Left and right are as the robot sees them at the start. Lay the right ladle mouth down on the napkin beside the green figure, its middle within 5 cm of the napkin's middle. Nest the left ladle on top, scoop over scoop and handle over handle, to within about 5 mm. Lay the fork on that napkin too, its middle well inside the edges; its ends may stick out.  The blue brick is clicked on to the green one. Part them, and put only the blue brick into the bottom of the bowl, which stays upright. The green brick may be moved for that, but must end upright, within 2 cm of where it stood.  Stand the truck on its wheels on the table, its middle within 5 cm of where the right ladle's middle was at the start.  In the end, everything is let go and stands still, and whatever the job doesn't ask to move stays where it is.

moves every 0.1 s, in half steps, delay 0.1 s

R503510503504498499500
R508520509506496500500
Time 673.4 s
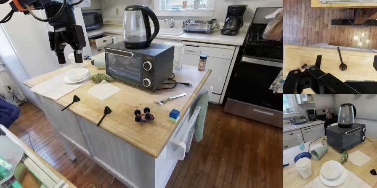C534 R440545358502595468415518550088e360447294

R519550519517490499500
R526576528523484501500
R536610538533478503500
R541632546541472503500
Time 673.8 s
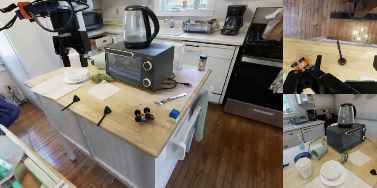C534 R443551361504597476413516547088e362447295

R544646551546470503500
R543652555547468503500
R538638551541472503500
R535622546537474504500
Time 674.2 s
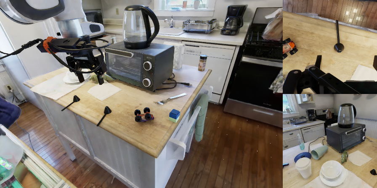C534 R450571369506600500407506536088e372445300

R531592534525482502500
R528566524517486499500
R519538513509490499500
R514518509507494498500
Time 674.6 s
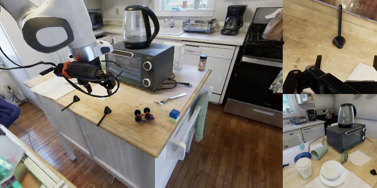C534 R453585373504599514404500528088e385443310

R511504506
R511496506
R509496503
R508496503
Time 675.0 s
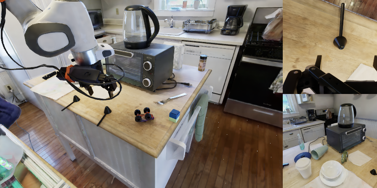C534 R454587374504599515404500527088e387443312

R506496502
R504498501
hold
hold
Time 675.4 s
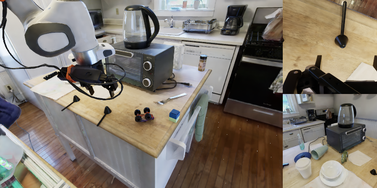C534 R455587374504599516404500526088e387443312

hold
hold
R499514504500500500471
R499528508500500500471
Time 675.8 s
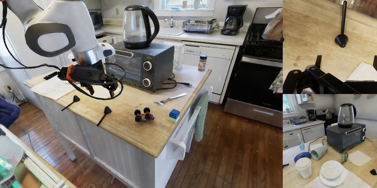C534 R455587374504599517404500526087e388444313

R501564515498500499474
R502596518496502499484
R505610510492500499494
R513614505491500497500e545544691
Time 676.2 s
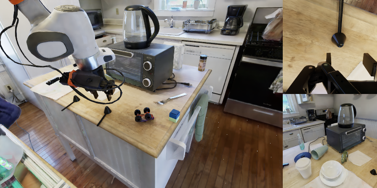C534 R453593377503598520404497528059e391444320

R519596500489498496500e536544660
R517578499491498497500e532542623
R515552501492498497500
R513530498
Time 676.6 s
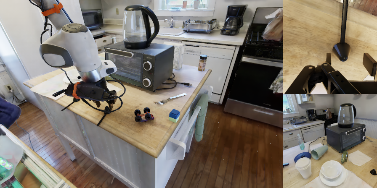C534 R454605378504598517404499528059e395448340

R511512499
R509504499
R504500499
hold
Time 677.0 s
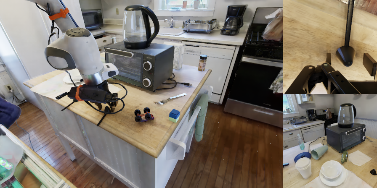C534 R455607377504599516404500527059e396451344

R502500501500500500460
R500500500500500500460
R500500500500500500460
R500500500500500500460
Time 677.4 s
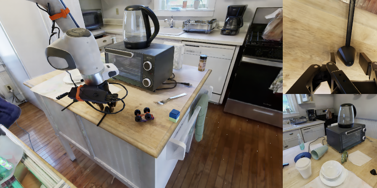C534 R455607377505599516404500528042e397451344

R500500500500500500462
R500500500500500500470
R500500500500500500470
R500500500500500500470
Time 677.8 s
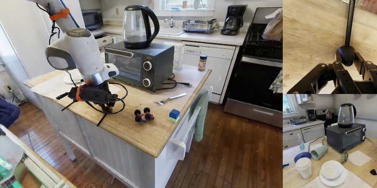C534 R455607377505599516404500528029e397451344

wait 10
R500486500
R500474500
R498442506
R492414512
R474410540503512503490
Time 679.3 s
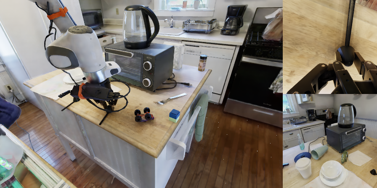C534 R459605377506599514403503526029e396450342

R456416567506522506490e468466388
R442440607508532509490
R439466636506540508490
R443488654502544507490
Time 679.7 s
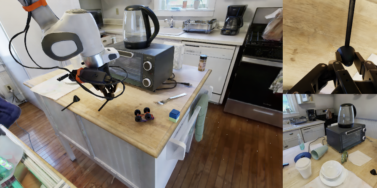C534 R458593388509598516406503535029e393446332

R455502664498546506490
R465512665494548506490
R476520665492548506490
R483526650490546503490
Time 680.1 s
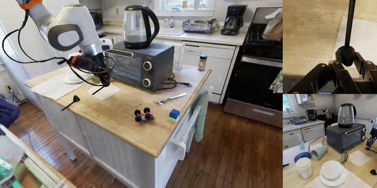C534 R450590413510598518416498554029e390448340

R488530635489542502490
R492554597489532501490
R497576564489524501490
R500590532491516501490
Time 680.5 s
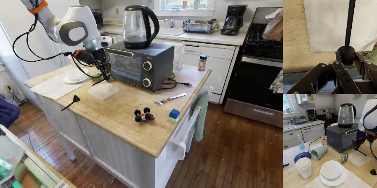C534 R447592433512598516427498568029e388453354

R502594513493510502490e517552573
R504576506495508502490
R504558499496506501490
R504534501
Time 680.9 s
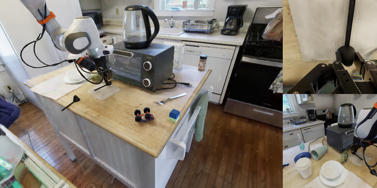C534 R447603436512598512430500571029e389459364

R499518502
R495510502
R493508502
R494510500
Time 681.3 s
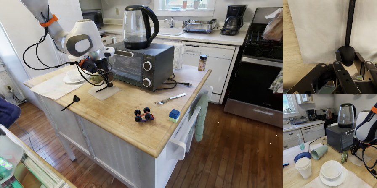C534 R448605436513598512430501571029e390461366

R492510499
R494510498499504502522
R496508499499502502522
R499506497499502502522
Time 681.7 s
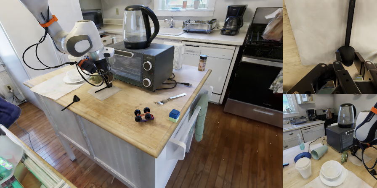C534 R448606436512599512431500572033e390461366

R501502498499500502515
R502500501500500500506
hold
hold
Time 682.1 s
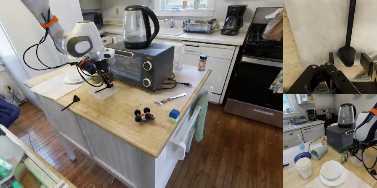C534 R448607436512599512431500573051e390462366

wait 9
R498486499
R498470499
R494438494
R487406487499496502500
R459402461499490502510
R430408434499484504510
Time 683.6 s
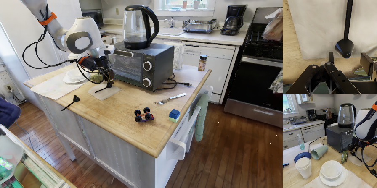C534 R448601437513598512430501571052e388459363

R390438395499476504508
R361462368498470506500
R345478354500464506500
R339482352504462506500
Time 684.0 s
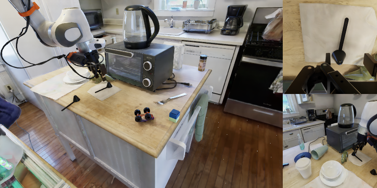C534 R437594427512599510422503562061e386451349

R348482364506464506500
R356480377508468507500
R386478406510476508500
R416478431511484506500
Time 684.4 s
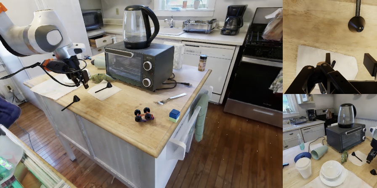C534 R418594409510599510412504547061e387445332

R449478457509490505500
R472482478508496503500
R485486489506498502500
R490488492
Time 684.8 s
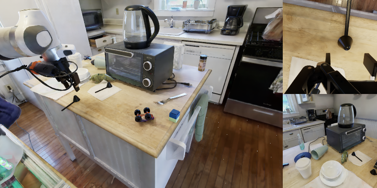C534 R410593403507599513409501542061e388444322

R492490493
R492490491
R492492493
R494492494
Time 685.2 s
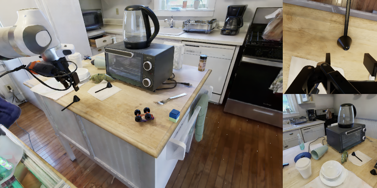C534 R410592402507599513409501542061e388444320

R495494496
hold
hold
hold
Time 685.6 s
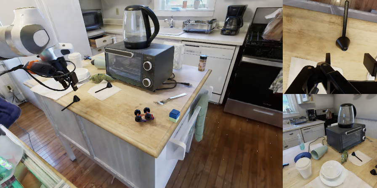C534 R409591401506599515409500542061e388443317

R501504503
R501504503
R504504501
R504504501
R504504501
R504504501
R504504501
R502514505
R503524510
R503550516
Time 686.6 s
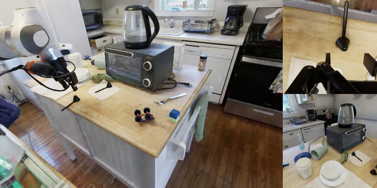C534 R409592401506599515409500542061e388444319

R503572522
R504582520
R507586515
R511570512498496495500
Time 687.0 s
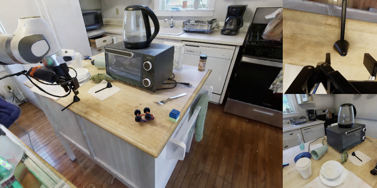C534 R408599403505599516410497544061e386445331

R512556508498496495500e508528587
R513534505
R513516505
R508504507
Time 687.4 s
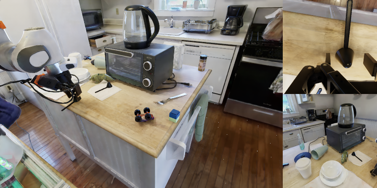C534 R409607403507599515410500544061e385448344

R504498508
R502498505
R503498503
R504500501500496500460
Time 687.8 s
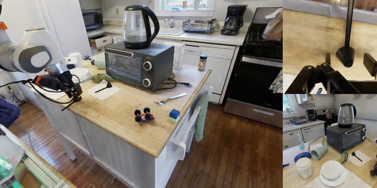C534 R409607404507599515410500543061e386449345

R502500501500498500460
R502500501500498500460
R500500500500500500460
R498500499500500500461
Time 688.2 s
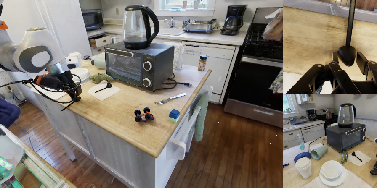C534 R410607404507599515409500542034e386449345

R498500499500500500470
R498500499500500500470
R498500499500500500470
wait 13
R501486498
R501474498
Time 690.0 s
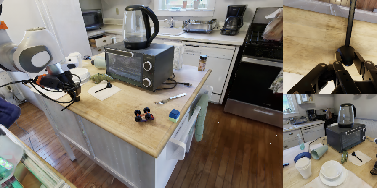C534 R409607404507599515409500542029e386449344

R504440501
R503408503499502502490
R523396518499512504490e505466367
R547392535501520503490
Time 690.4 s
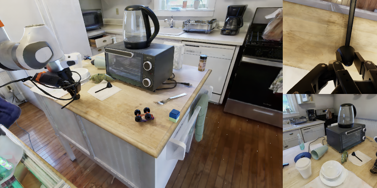C534 R410603405508599515409501540029e385447340

R582416564501528503490
R607446583499532502490
R628474596497536501490
R637492608496536501490
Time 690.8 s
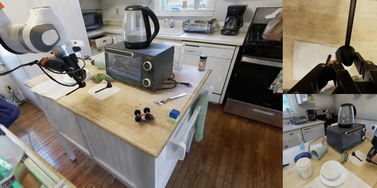C534 R421590414509598517415499552029e386445331

R636506610494534500490
R632514608491532501490
R609536588491526501490
R584554569493520502490
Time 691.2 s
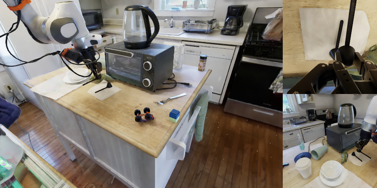C534 R439588429512598516425499566029e388449344

R551562543493512502490
R525564525494506504490
R511544518
R506526515
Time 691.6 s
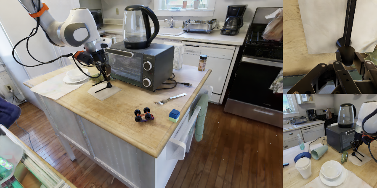C534 R447595434513598512429501571029e390454356

R504510512
R502502511
R503500510
R501502509
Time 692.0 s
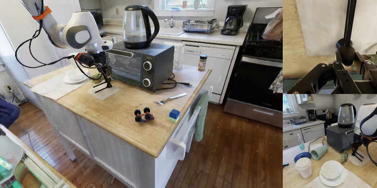C534 R447597435513599511430501571029e390456358

R502502507
R501504503
R499504502
hold
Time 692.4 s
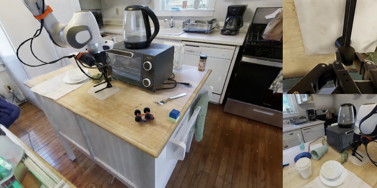C534 R448597436512599512430500571029e391456358

hold
hold
hold
hold
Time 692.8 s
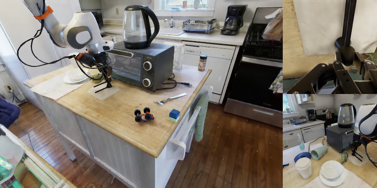C534 R448598436512599512430500571029e391457359

hold
R501508498
R501520498
R501530498
R500536500
R503536503
R505532504
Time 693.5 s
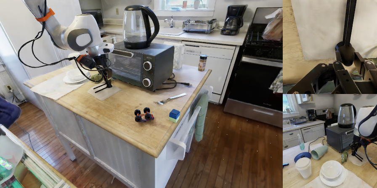C534 R447601435510599511430500571029e392458360

R507526504
R507520504
R506512506
R506506506
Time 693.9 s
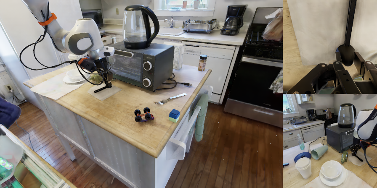C534 R447605435510599510430500571029e393460363

R506502506
R507500504
R505500504
R504500501
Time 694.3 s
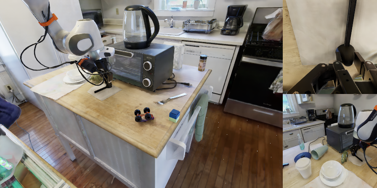C534 R447605436511599511430500571029e393460363

R502500501501500498523
R500500500501500498523
R498500499501500498523
R499500497500500500515
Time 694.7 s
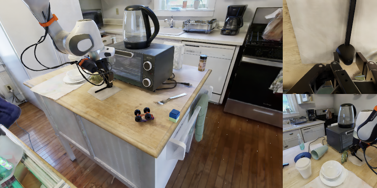C534 R448605436512599512430500571041e393461364

R497500497500500500506
R497500497
R497500497
R497500497
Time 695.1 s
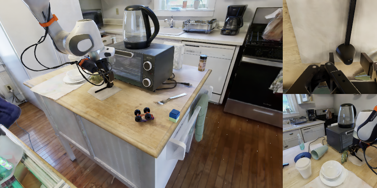C534 R448606436512599512430500571051e393460364

R497500497
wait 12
R498482499
R500466500
R506432494
R514406484
R545410454495506502509
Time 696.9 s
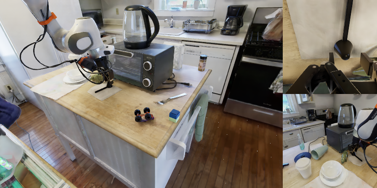C534 R448602437513598513429499571051e393459361

R573424428494510506509
R608454400491514508506
R636478381491512508500
R651492374491512508500
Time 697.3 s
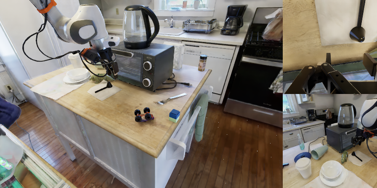C534 R459591429512599512433499574060e394454353

R654498377491512508500
R653498385493512508500
R656500397493512508500
R659504400492512510500
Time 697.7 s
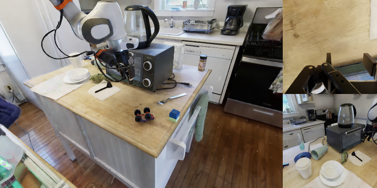C534 R481590409510599509439499579059e401454349

R664510402492512510500
R658512408493512508500
R650514414493510508500
R618516439493508508500
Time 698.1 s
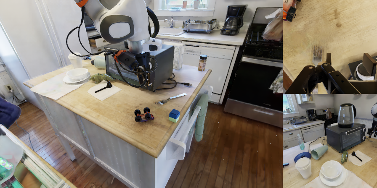C534 R503588393508599507445499584059e409457348

R590516459494504506500
R556516483494502504500
R534514499496500505500
R520512505
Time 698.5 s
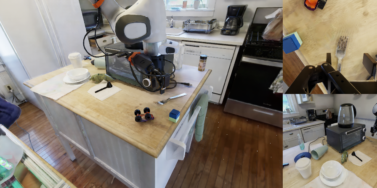C534 R514589386507600505449500586059e416461349

R516510503
R512508502
R513508500
R513508498
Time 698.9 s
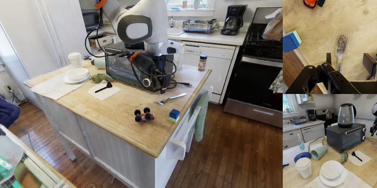C534 R515590386506600504449499586059e417462350

R511506498
R508504496
R503502499
hold
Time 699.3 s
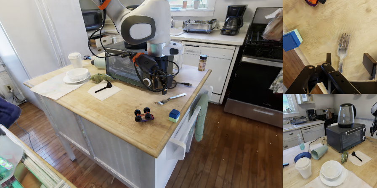C534 R517591386505600503448500586059e418463351

hold
R496498501
R496498501
R496498501
R496498501
R496498499
R496498499
R496498501
R496510501500502500487
R493522502500504500487
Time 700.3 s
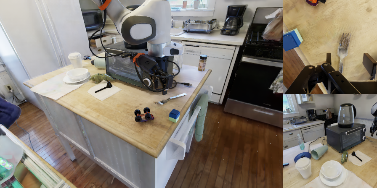C534 R517591386505600503448500586058e418464352

R489552502500512500489
R487582506500516500500
R492596506499516497500
R501600504498512495500
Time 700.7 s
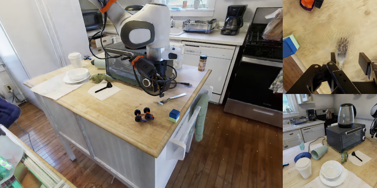C534 R515596386503600504451498587046e419465353

R506580502498510495500
R510558501499508496500
R514532503499506496500
R516516503502506494500
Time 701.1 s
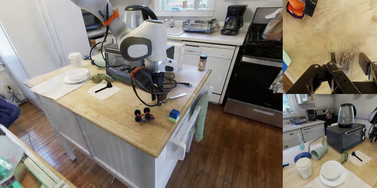C534 R513607386503600502453499588046e422470357

R517508506502504494500
R515506505502504494500
R515506507501504496500
R513506506501504496500
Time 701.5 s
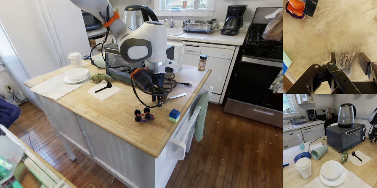C534 R514608386503600502454499589046e423471357

R511506504501504496460
R510506501501504498460
R506506500499502497460
R504504501498500499466
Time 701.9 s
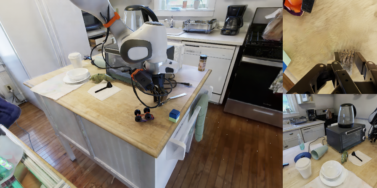C534 R515608387505600503455499589028e423471357

R502502501498500499476
R498502499498500499476
R499502497498500499476
R497502497
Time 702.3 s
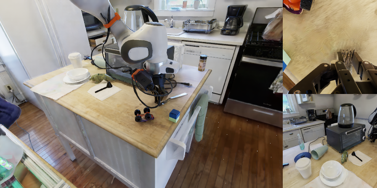C534 R515608387505600504456499590023e424471357

R497502497
R497502497
R497502497
R497502497
R497502497
R497502497
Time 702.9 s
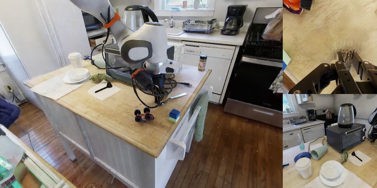C534 R515608387506600503456500590023e424471357

R497502497
R497502497
R497502497
R497502497
R497502497
R497502497
R497502497
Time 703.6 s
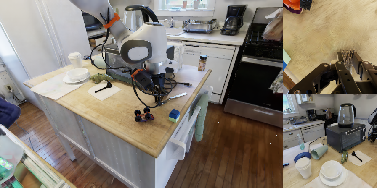C534 R515608387506600503456500590023e423471357

R497502497
R497502497
R497502497
R497502497
R497502497
R497486497
R497472497
R492434497
R490396499
R461376495503496503490
R430366493506494502490
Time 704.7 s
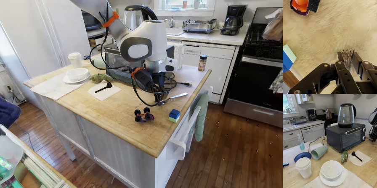C534 R515605385506600500456503590023e421469357

R379392478508492503490
R340420467508490503490
R312446461508488503490
R304458463509488499490
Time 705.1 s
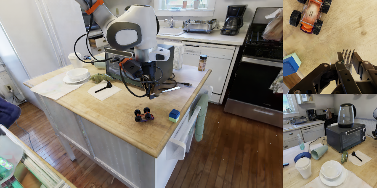C534 R502595381505600499452503588023e411458349

R301462489511486498490
R303462515511484498490
R317462560514482496490
R335464594514480496490
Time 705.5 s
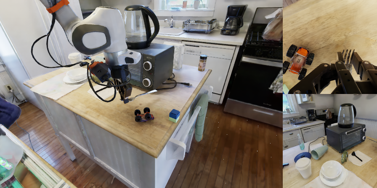C534 R473595378504600497446504584023e400449338

R353468621514480496490
R369472637511480498490
R386478636510482497490
R399482630510482497490
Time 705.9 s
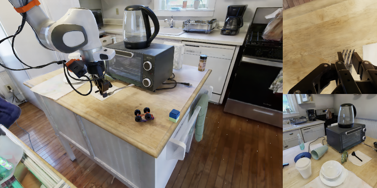C534 R448595393504600500437502578023e392446333

R431506603510488497490
R458532581508492496490
R488554553507498498490
R508568539
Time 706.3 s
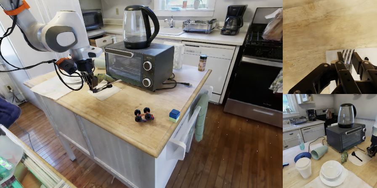C534 R434598405504600502432501573023e390447339

R519554532
R525538532
R527512532505498498490
R524494534507498498490
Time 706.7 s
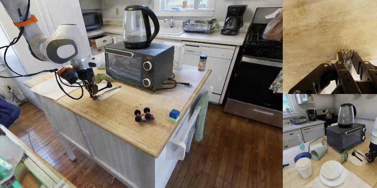C534 R433608405505600502432502574023e391451349

R522494529504498499490
R522494529
R522494529
R522494529
R519494524504498499522
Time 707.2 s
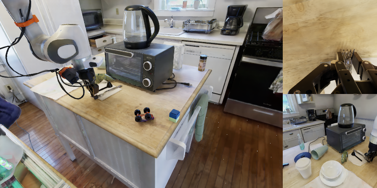C534 R434608407505600503432501574023e392452350

R511496517504498499522
R505496510502498501522
R499494504502500501515
R497492501502500501506
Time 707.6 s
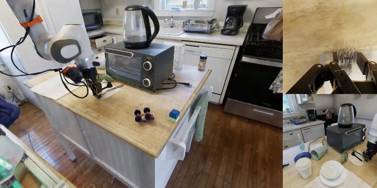C534 R436608409505600504432501573042e393453351

R496492499
R497492497
R497492497
R497492497
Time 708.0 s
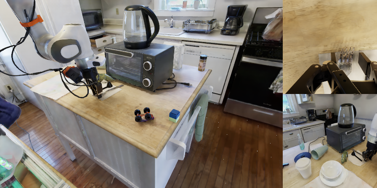C534 R436608409505600504432500573045e393453352

R497492497
R497494497
R495496496
R496498494
R496500494
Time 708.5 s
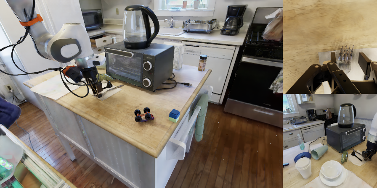C534 R436607410505600505432500573045e392452351

R497500497
R499500497
hold
hold
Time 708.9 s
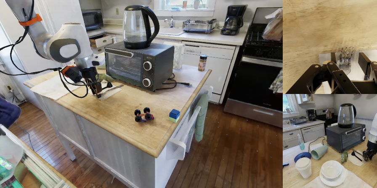C534 R436607409505600505432500573045e392452350

hold
R500484500
R500470500
R501430498
R502394494
R519384475497508501536
R536388457497516501536
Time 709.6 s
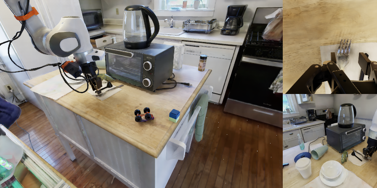C534 R437599410505600505431500572046e391449343

R571422423497528503534
R599454396494538504524
R625480376494544504515
R637494369492546504506
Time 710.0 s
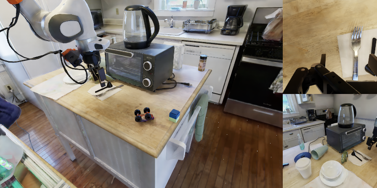C534 R448587401504600506441497581078e390445329

R642498369492546504500
R644496374492544506500
R650494382492544506500
R658496385492546506500
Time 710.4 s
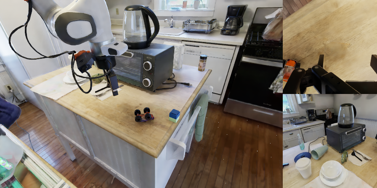C534 R467586380502600505462496592081e394445325

R650502395490542505500
R643506403490538505500
R614510427488528504500
R590510448488520504500
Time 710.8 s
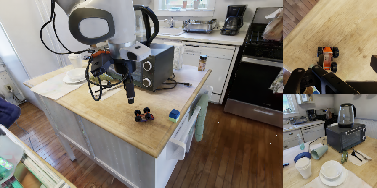C534 R486584364501600505483495598081e399446327

R560510472490512503500
R540510488490506503500
R527508496493502502500
R520506496493502502500
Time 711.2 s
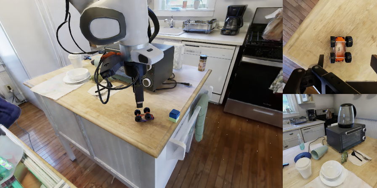C534 R493585359500600503489497599081e402448331

R518504498493500502500
R518504498493500502500
R518504498494500500500
R514504496
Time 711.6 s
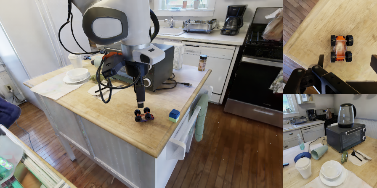C534 R494585359499600502489498599081e403449333

R507504498
hold
hold
R497496501
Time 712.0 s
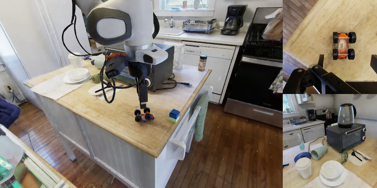C534 R496586359499600500489500599081e404450335

R496496501
R496496499
R496496501
R496496501
R496496501
R496496501
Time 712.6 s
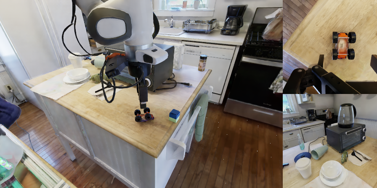C534 R496586359499600500489500599081e404450335

R496496501
R489508501
R484522499
R473550499
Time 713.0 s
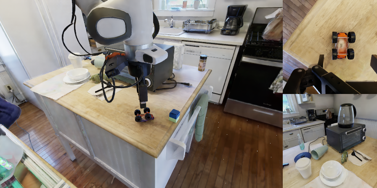C534 R496586359499600500490500599081e404450335

R466576501
R476592502
R489600501
R502586494
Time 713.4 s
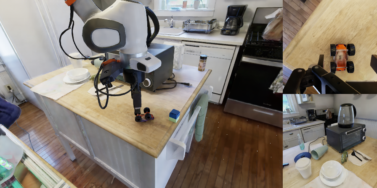C534 R490593360498600501491499600081e405451337

R512570489
R514546490
R517528493
R518518496
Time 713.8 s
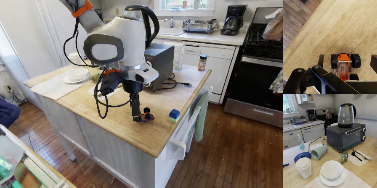C534 R489601360498600499491501600081e409454343

R518514498
R518514498503498497460
R518514498503498497460
R514514496501498498460
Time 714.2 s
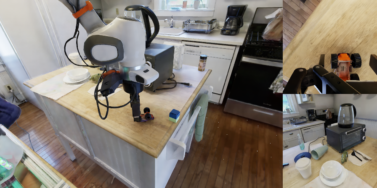C534 R489601360498600500491500600074e409454343

R512512496499500497460
R507508498498500499460
R502506501500500500460
R499502502500500500460
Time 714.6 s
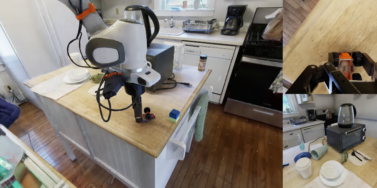C534 R491603359499600500490500600054e410455344

R498500499500500500460
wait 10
R498488499
R498474499
R498452499
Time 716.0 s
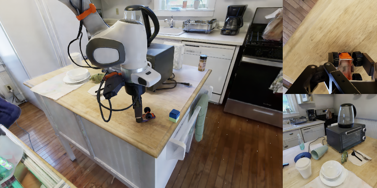C534 R491603359499600500490500599054e410455344

R496432499
R493414502
R488404504
R484408505504504506490
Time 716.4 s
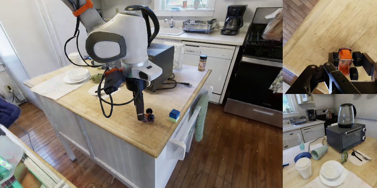C534 R493597359501600498489502599053e408453341

R480418504504504506490
R480440502502502505490
R480460502501502504460
R481474500501502504460
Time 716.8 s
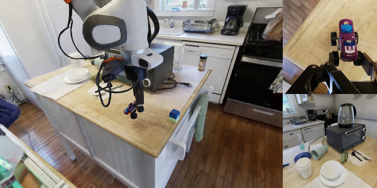C534 R493588359501600500489500599051e404450335

R482482498501504504460
R484482499
R485482499
R487482500
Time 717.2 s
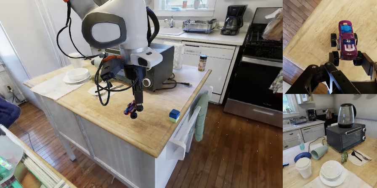C534 R492588359500600500489500599051e403449334

R491484501
R494490500
R496496499
hold
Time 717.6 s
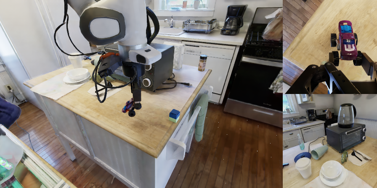C534 R491585359499600500491499600051e402448332

R502504501
R504504501
R504504501
R504504499
R504504499
R504504499
R504504499
R504504499
R492504506
R479502512
R445502526
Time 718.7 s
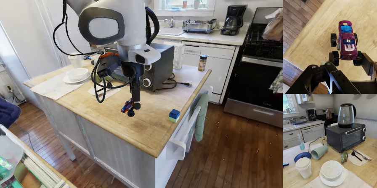C534 R490585359498600500491500600051e401448331

R412500540
R383496551
R366490560508498496490
R371496557510498497490
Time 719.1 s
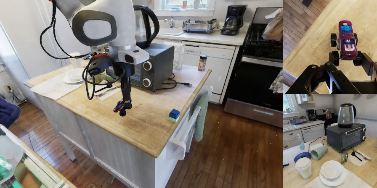C534 R480587364498600496490504599051e398447329

R381504552510500497490
R418530536510500497490
R449556521509500499490
R476564509507502498490
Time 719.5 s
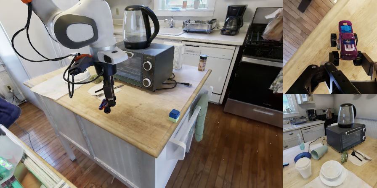C534 R464590371498600498490502599051e394445324

R493566502
R504560501
R508554503
R508548503
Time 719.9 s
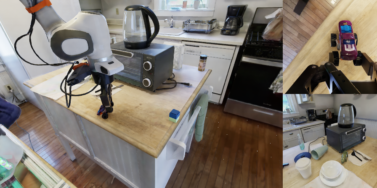C534 R461598371498600500492500600051e396447331

R509544503
R512542502
R515540501
R517530499
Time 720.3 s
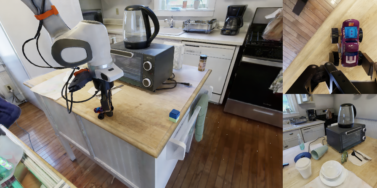C534 R460604371498600500491500600052e398449338

R517520499
R515512499
R514510496
R512510496501498498523
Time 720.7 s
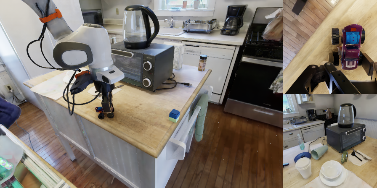C534 R460606372498600500491500600052e399450341

R512510496501498498523
R512510496501498498523
R510508497498498499518
R506502502500498500509
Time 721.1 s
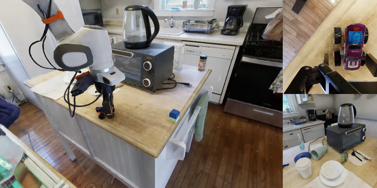C534 R461607371499600500491500600071e400451342

R502496505
R500494506
R497492503
R496494501
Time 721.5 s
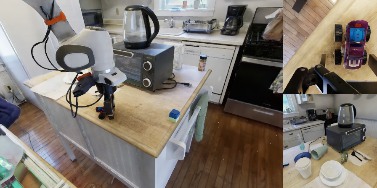C534 R462608371499600499490500599075e401451343

R496494501
R496494501
R496494501
R496494501
R496494501
R494496498
R492498497
R493500496
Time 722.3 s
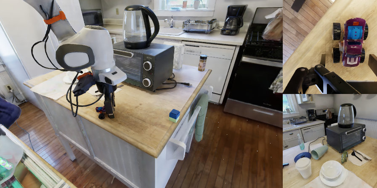C534 R463607372500600500490500599075e401451342

R493500496
R495500496
hold
hold
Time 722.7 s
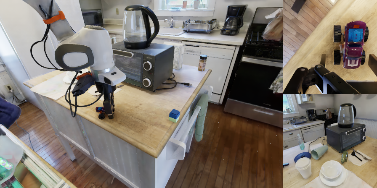C534 R462607371499600500490500599075e400451342

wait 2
R503486499
R503474499
R502438501
R501406504
R511396506501486498488
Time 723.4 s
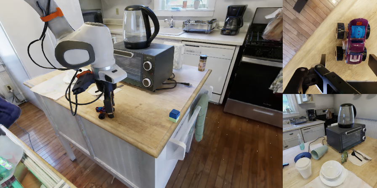C534 R463603370499600499488501599075e399449337

R521396505504472499488
R551426498504442499490
R576454494503420499500
R574480494499432497500
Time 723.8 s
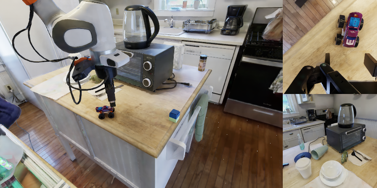C534 R466590370498600502470498596063e395445324

R587498494494426498500
R573508497492442497500
R590512495492428497500
R577514497492442497500
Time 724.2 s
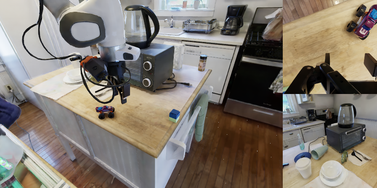C534 R475587368498600503439496579063e396446325

R595514494493426496500
R578514499493442496500
R596514497494424498500
R611514496494406498500
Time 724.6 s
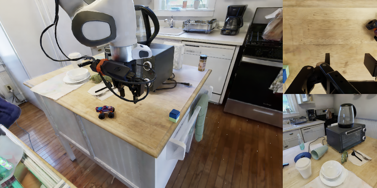C534 R484587365499600502416498554063e400448331

R633516495494386498500
R644518492494376498500
R649522491494372498500
R649526496494370498500
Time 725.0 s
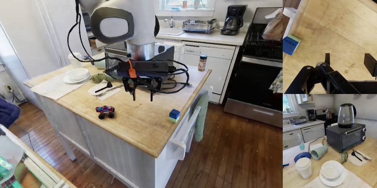C534 R499585361500600501400500502063e407451336

R646530499494372498500
R632532505496384501500
R619534509496396501500
R592536515497420501500
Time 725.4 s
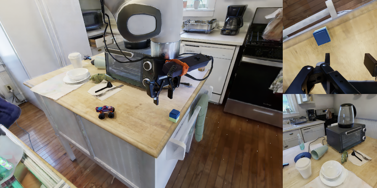C534 R518584357501600500418501443063e417457339

R572536518497440501500
R545534522497464503500
R528532524497480503500
R517532525497490501500
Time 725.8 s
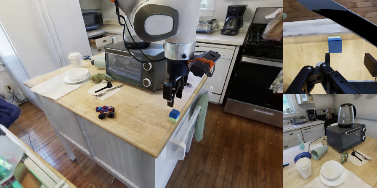C534 R527585356501600500437501422063e424462339

R511530523
R509530522
R509528518
R509522510
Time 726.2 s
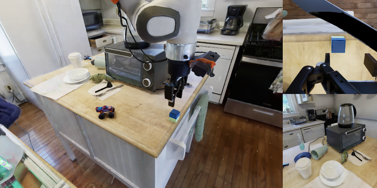C534 R528587358500600500440500420063e425463340

R509512503
R506502500
R504496499
R500494500
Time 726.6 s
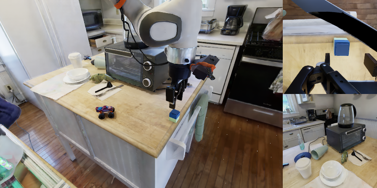C534 R529590358500600499441499419063e427465342

R497494501
R495496502
R495496502
R495496502
R496496501
R494496500
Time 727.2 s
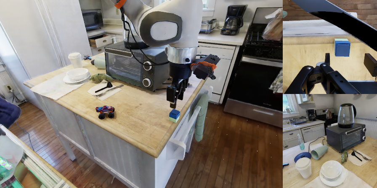C534 R529589359500600499441499420063e427465342

R494496500
R494498500
R492500499
R494500498
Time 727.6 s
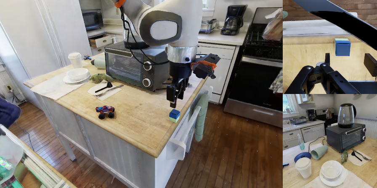C534 R529589359501600499440500420063e427465342

R496500499
hold
hold
hold
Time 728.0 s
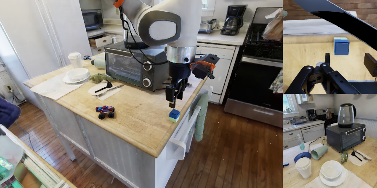C534 R529589358501600499440500420063e427465341

hold
R500512500500500500492
R501522503500500500492
R501546503500500500494
R505568504
R508580503
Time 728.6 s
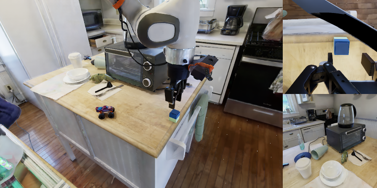C534 R528591359501600499440500420055e427465342

R511584499
R513570498
R516552497
R515532499
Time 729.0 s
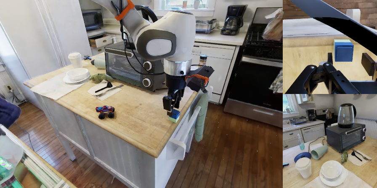C534 R527600359501600499440499420055e430468343

R517518499
R516512501
R516510501
R516510501
R516510501
R516510501501498503460
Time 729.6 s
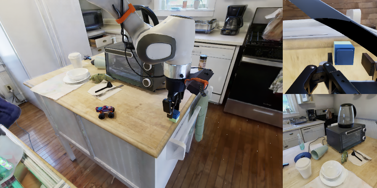C534 R527602359501600499439500421055e431470344

R515510501499498502460
R508510501499498502460
R501506503499498502460
R497502503499500502467
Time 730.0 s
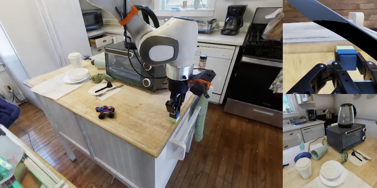C534 R530603359501600499440500420032e432471344

R494502500499500502467
R494502500499500504467
R494502500
R494502500
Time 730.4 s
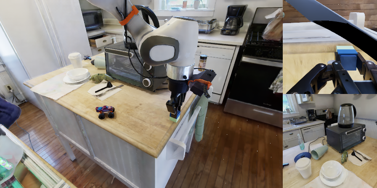C534 R530603359501600499440500420032e433472344

R494502498
R494502498
R496502499
R496500499
R496502499
R497502497
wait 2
R496492499500502500490
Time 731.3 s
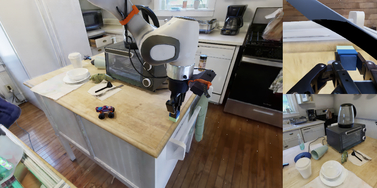C534 R529603359500600499440499420032e433472344

R496484499500506500490
R492484499500530500490
R485484501500554500490
R480486504501580498490
R477486505501598498490
R477486505499588497490
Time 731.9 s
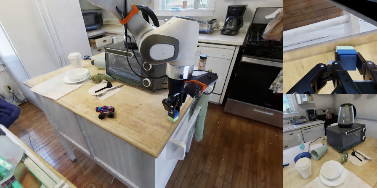C534 R528603360499600499421498438032e432472345

R480488504499572497490
R485488501501544496490
R490488499501526496490
R493486496501514496490
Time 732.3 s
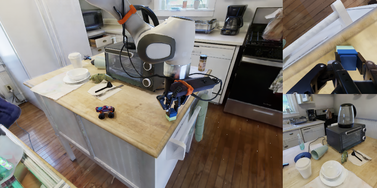C534 R526603361498600498406498466032e430471348

R495486496501510496490
R495486496501506496490
R495486496501506496490
R495486496
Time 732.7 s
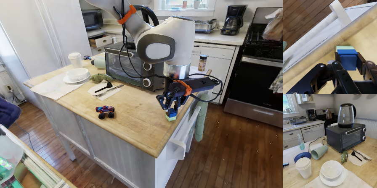C534 R525603360498600498405498470032e430471348

R498488499
R501488503
R504488506
R505492504
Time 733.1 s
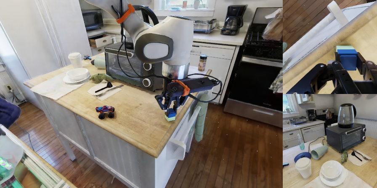C534 R524602360499600498404498472032e429470348

R503496503
hold
hold
R502504501
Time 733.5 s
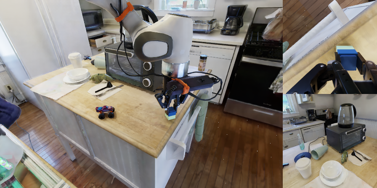C534 R525601360500600499404500472032e428469348

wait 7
R494506498
R489508496
R487512495
R485516495
R488522498
R490526499
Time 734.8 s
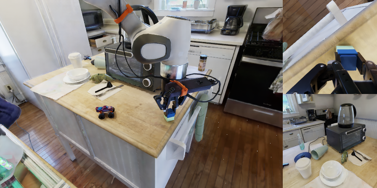C534 R523603360500600499404499472032e428469348

R494530500
R492538499
R492538499
R492538499
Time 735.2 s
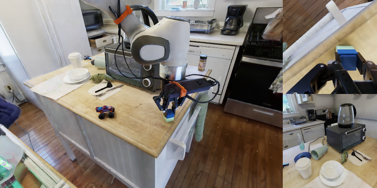C534 R523603360500600499404500472032e428469348

R492538499
R492538499501498496490
R492538499503498492490
R492536499503498491490
R488536498503498491490
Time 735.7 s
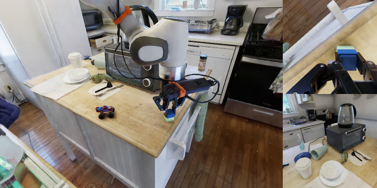C534 R523603360503600500404503473032e428469348

R486536497504496489490
R486536497504496489490
R486534497504496489490
R486534497503496491490
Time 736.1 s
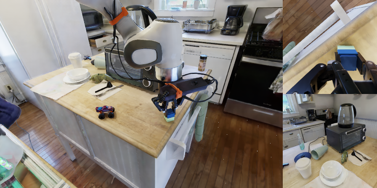C534 R524603360510600502404510473032e426467347

R486534497503496491490
R486534497503496491490
R484534497503496491490
R485534495503496491490
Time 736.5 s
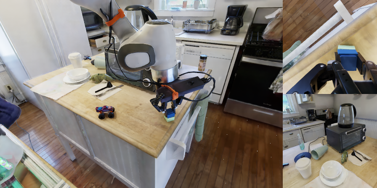C534 R524603360517599504405517473032e425466346

R485534495503496491490
R485534495503496491490
R485534495503496491490
R485532495503496491490
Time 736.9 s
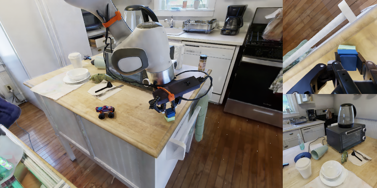C534 R524603360524597506407525474032e425465345

R485532495501496490490
R485530495501496490490
R485530495502496488490
R487530495504496489490
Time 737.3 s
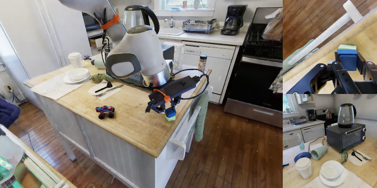C534 R525602360533594508410534475032e426464343

R487528494504496489490
R487528494504496489490
R489526494504496489490
R491526495504496489490
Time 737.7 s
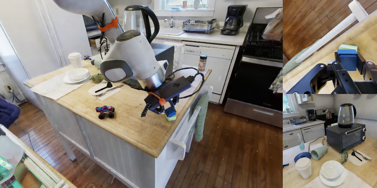C534 R525602361542590511413544476032e428465338

R493526496504496489490
R497524497505496487490
R499524497505494487490
R501524498503494491490
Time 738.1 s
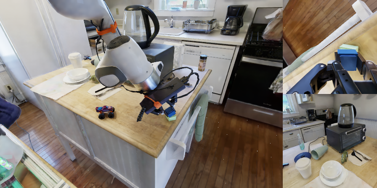C534 R525602361550586513418552477032e432466330

R503526499504496493490
R503522499
R503516499
R502508501
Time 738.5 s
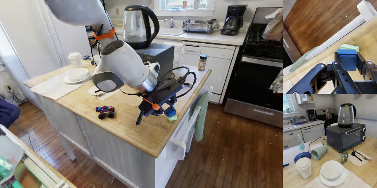C534 R525602360555582514421557476032e435468326

R502500501
R502492501
R502482501
R502472501500498506490
R502462501501498509490
R500462500499498516490
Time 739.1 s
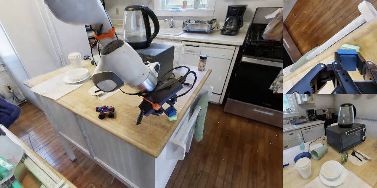C534 R526601360555582514421557476032e434467327

R499464502496500524490
R498470506493498532490
R500460513492498535490
R501452517490498549490
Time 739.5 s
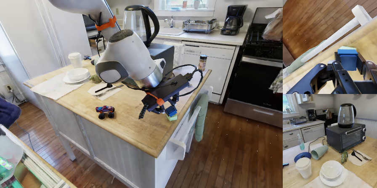C534 R525598358545589511415546475032e427463334

R498450512485500563490
R499448504479500573490
R505456491479500561490
R513468486480502546490e533530514
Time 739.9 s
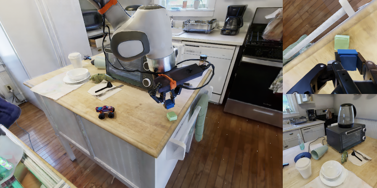C534 R523591362516598507406517471032e419460344

R517492482484502528490
R513506486486500516490
R510512489490500509490
R508508490493500508490
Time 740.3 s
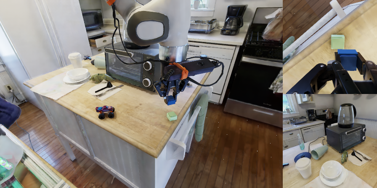C534 R524588361503600502404503472032e421462345

R507502492494500506490
R507498492496500505490
R508496494
R504498495
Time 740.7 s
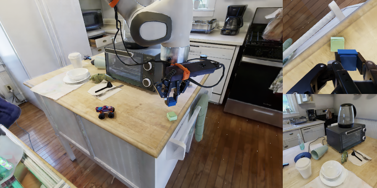C534 R524589361501600500404501472032e422463346

R501500498
hold
hold
hold
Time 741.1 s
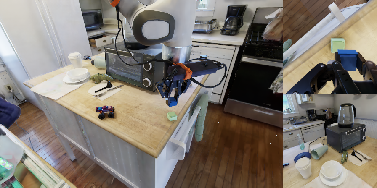C534 R525589360500600499404500472032e423464345

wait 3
R489500509
R477500518
R446500541
R417498563
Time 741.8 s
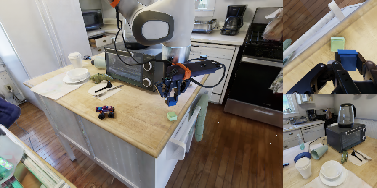C534 R524589361500600499404499472032e422463346

R378496592
R353490608
R335486617501502496490
R327484616
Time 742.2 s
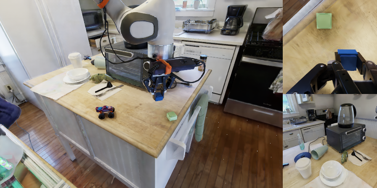C534 R510590375498600497404497472032e416461348

R327482612506502496490
R328484608506502496490
R332484603506504496490
R334486604505504498490
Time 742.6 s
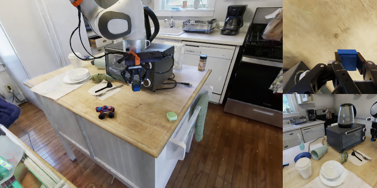C534 R486590395499600496404498472032e405455349

R335486605507504498490
R337488605507502498490
R342488605506502496490
R344490603506502496490
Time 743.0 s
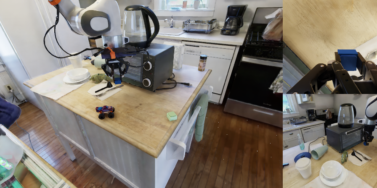C534 R463589413498600497404498474032e397453349

R346490604505504498490
R346492604505504498490
R349492607e470502513
R354490611e473508523
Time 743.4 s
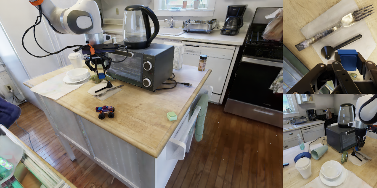C534 R438588430499600497403498475032e390452351

R359492617
R365498617
R365504617500504500490
R363508618
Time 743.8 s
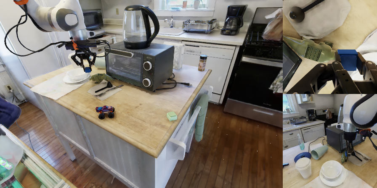C534 R415586447499600500403499475032e386454355

R373510611
R387510601
R420510579
R447510556
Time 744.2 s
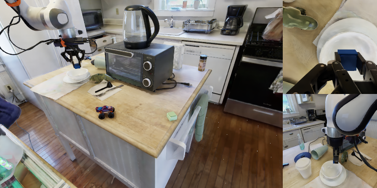C534 R395586463499600501403499476032e381458362

R476510532
R493508515
R501506504
R500504500
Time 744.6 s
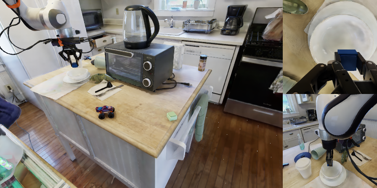C534 R390587469499600500403499476032e379461367

R501504498
R501504498
R501504498
R501504498
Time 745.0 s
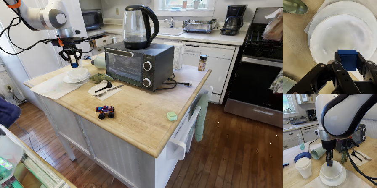C534 R390587469499600500403499476032e379461367

hold
hold
hold
hold
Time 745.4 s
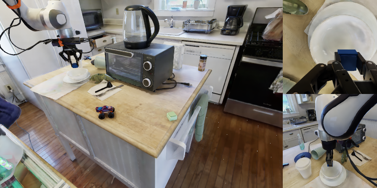C534 R390587469499600499403499476032e379461367

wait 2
R500516500
R503532499
R503562499
R504586501
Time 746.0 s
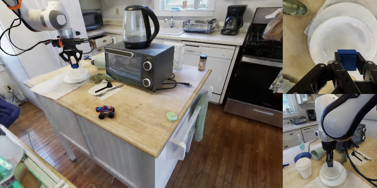C534 R390589468500600498403499476032e379462368

R504592506
R504590508
R501570509
R501548511
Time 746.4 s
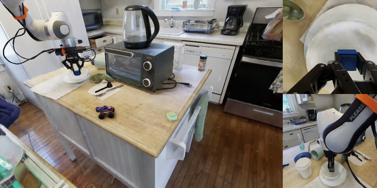C534 R391601467501600496403500476032e379467373

R497524514506502502490
R497510514505502504490
R495502513505502504490
R497504509505502504490
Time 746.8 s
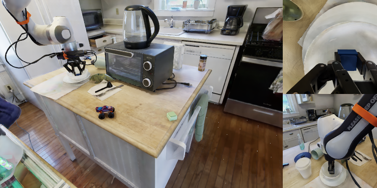C534 R391606467501600496403501476032e379469376

R496504507505502504516
R496504507505502504516
R496504507505502504516
R497504503503502503510
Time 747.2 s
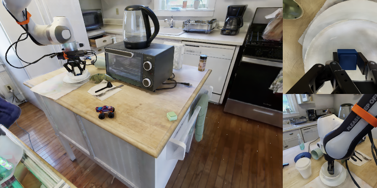C534 R391606468501600497403501477042e379470376

R496502501
hold
R499484497
R499470497
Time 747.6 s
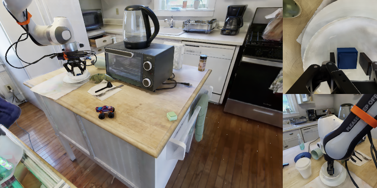C534 R391606469500600498402500478048e379470376

R499430497
R499392496
R497356478500498500540
R498336457497498501540
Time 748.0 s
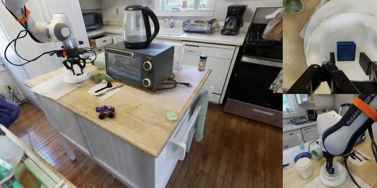C534 R391600471500600500402500478049e379467373

R498340425496498499538
R499354396494498498529
R500390394493498496520
R501420403493498496510
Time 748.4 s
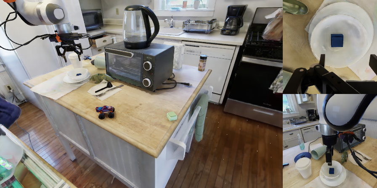C534 R389578467498600502403498478083e379457362

R502454427494498494500
R504476446494500494500
R505490460494500494500
R507494468494500494500
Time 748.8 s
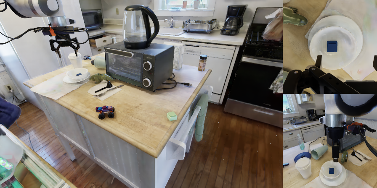C534 R389571460497600501403498477088e379452353

R507492473496500494500
R506490475496500494500
R505488479496500494500
R501488484
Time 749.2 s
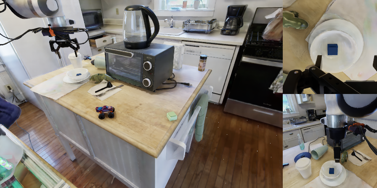C534 R390572458499600500403499477088e379452352

R501492492
R499498496
hold
R501504503
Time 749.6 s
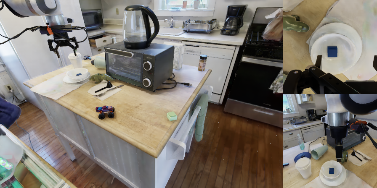C534 R389570456500600499403500477088e379451350

R501504503
R501502504
R501502504
R501502504
R501502504
R501502504
R501502504
R501502504
R501502504
R501502504
R501502504
R501502504
R501502504
R501502504
R500500506
R501500504
R501500504
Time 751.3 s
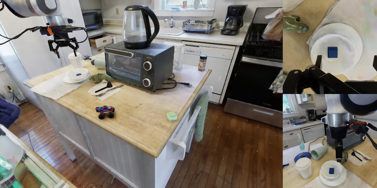C534 R390571456500600498403500477088e379451351

done
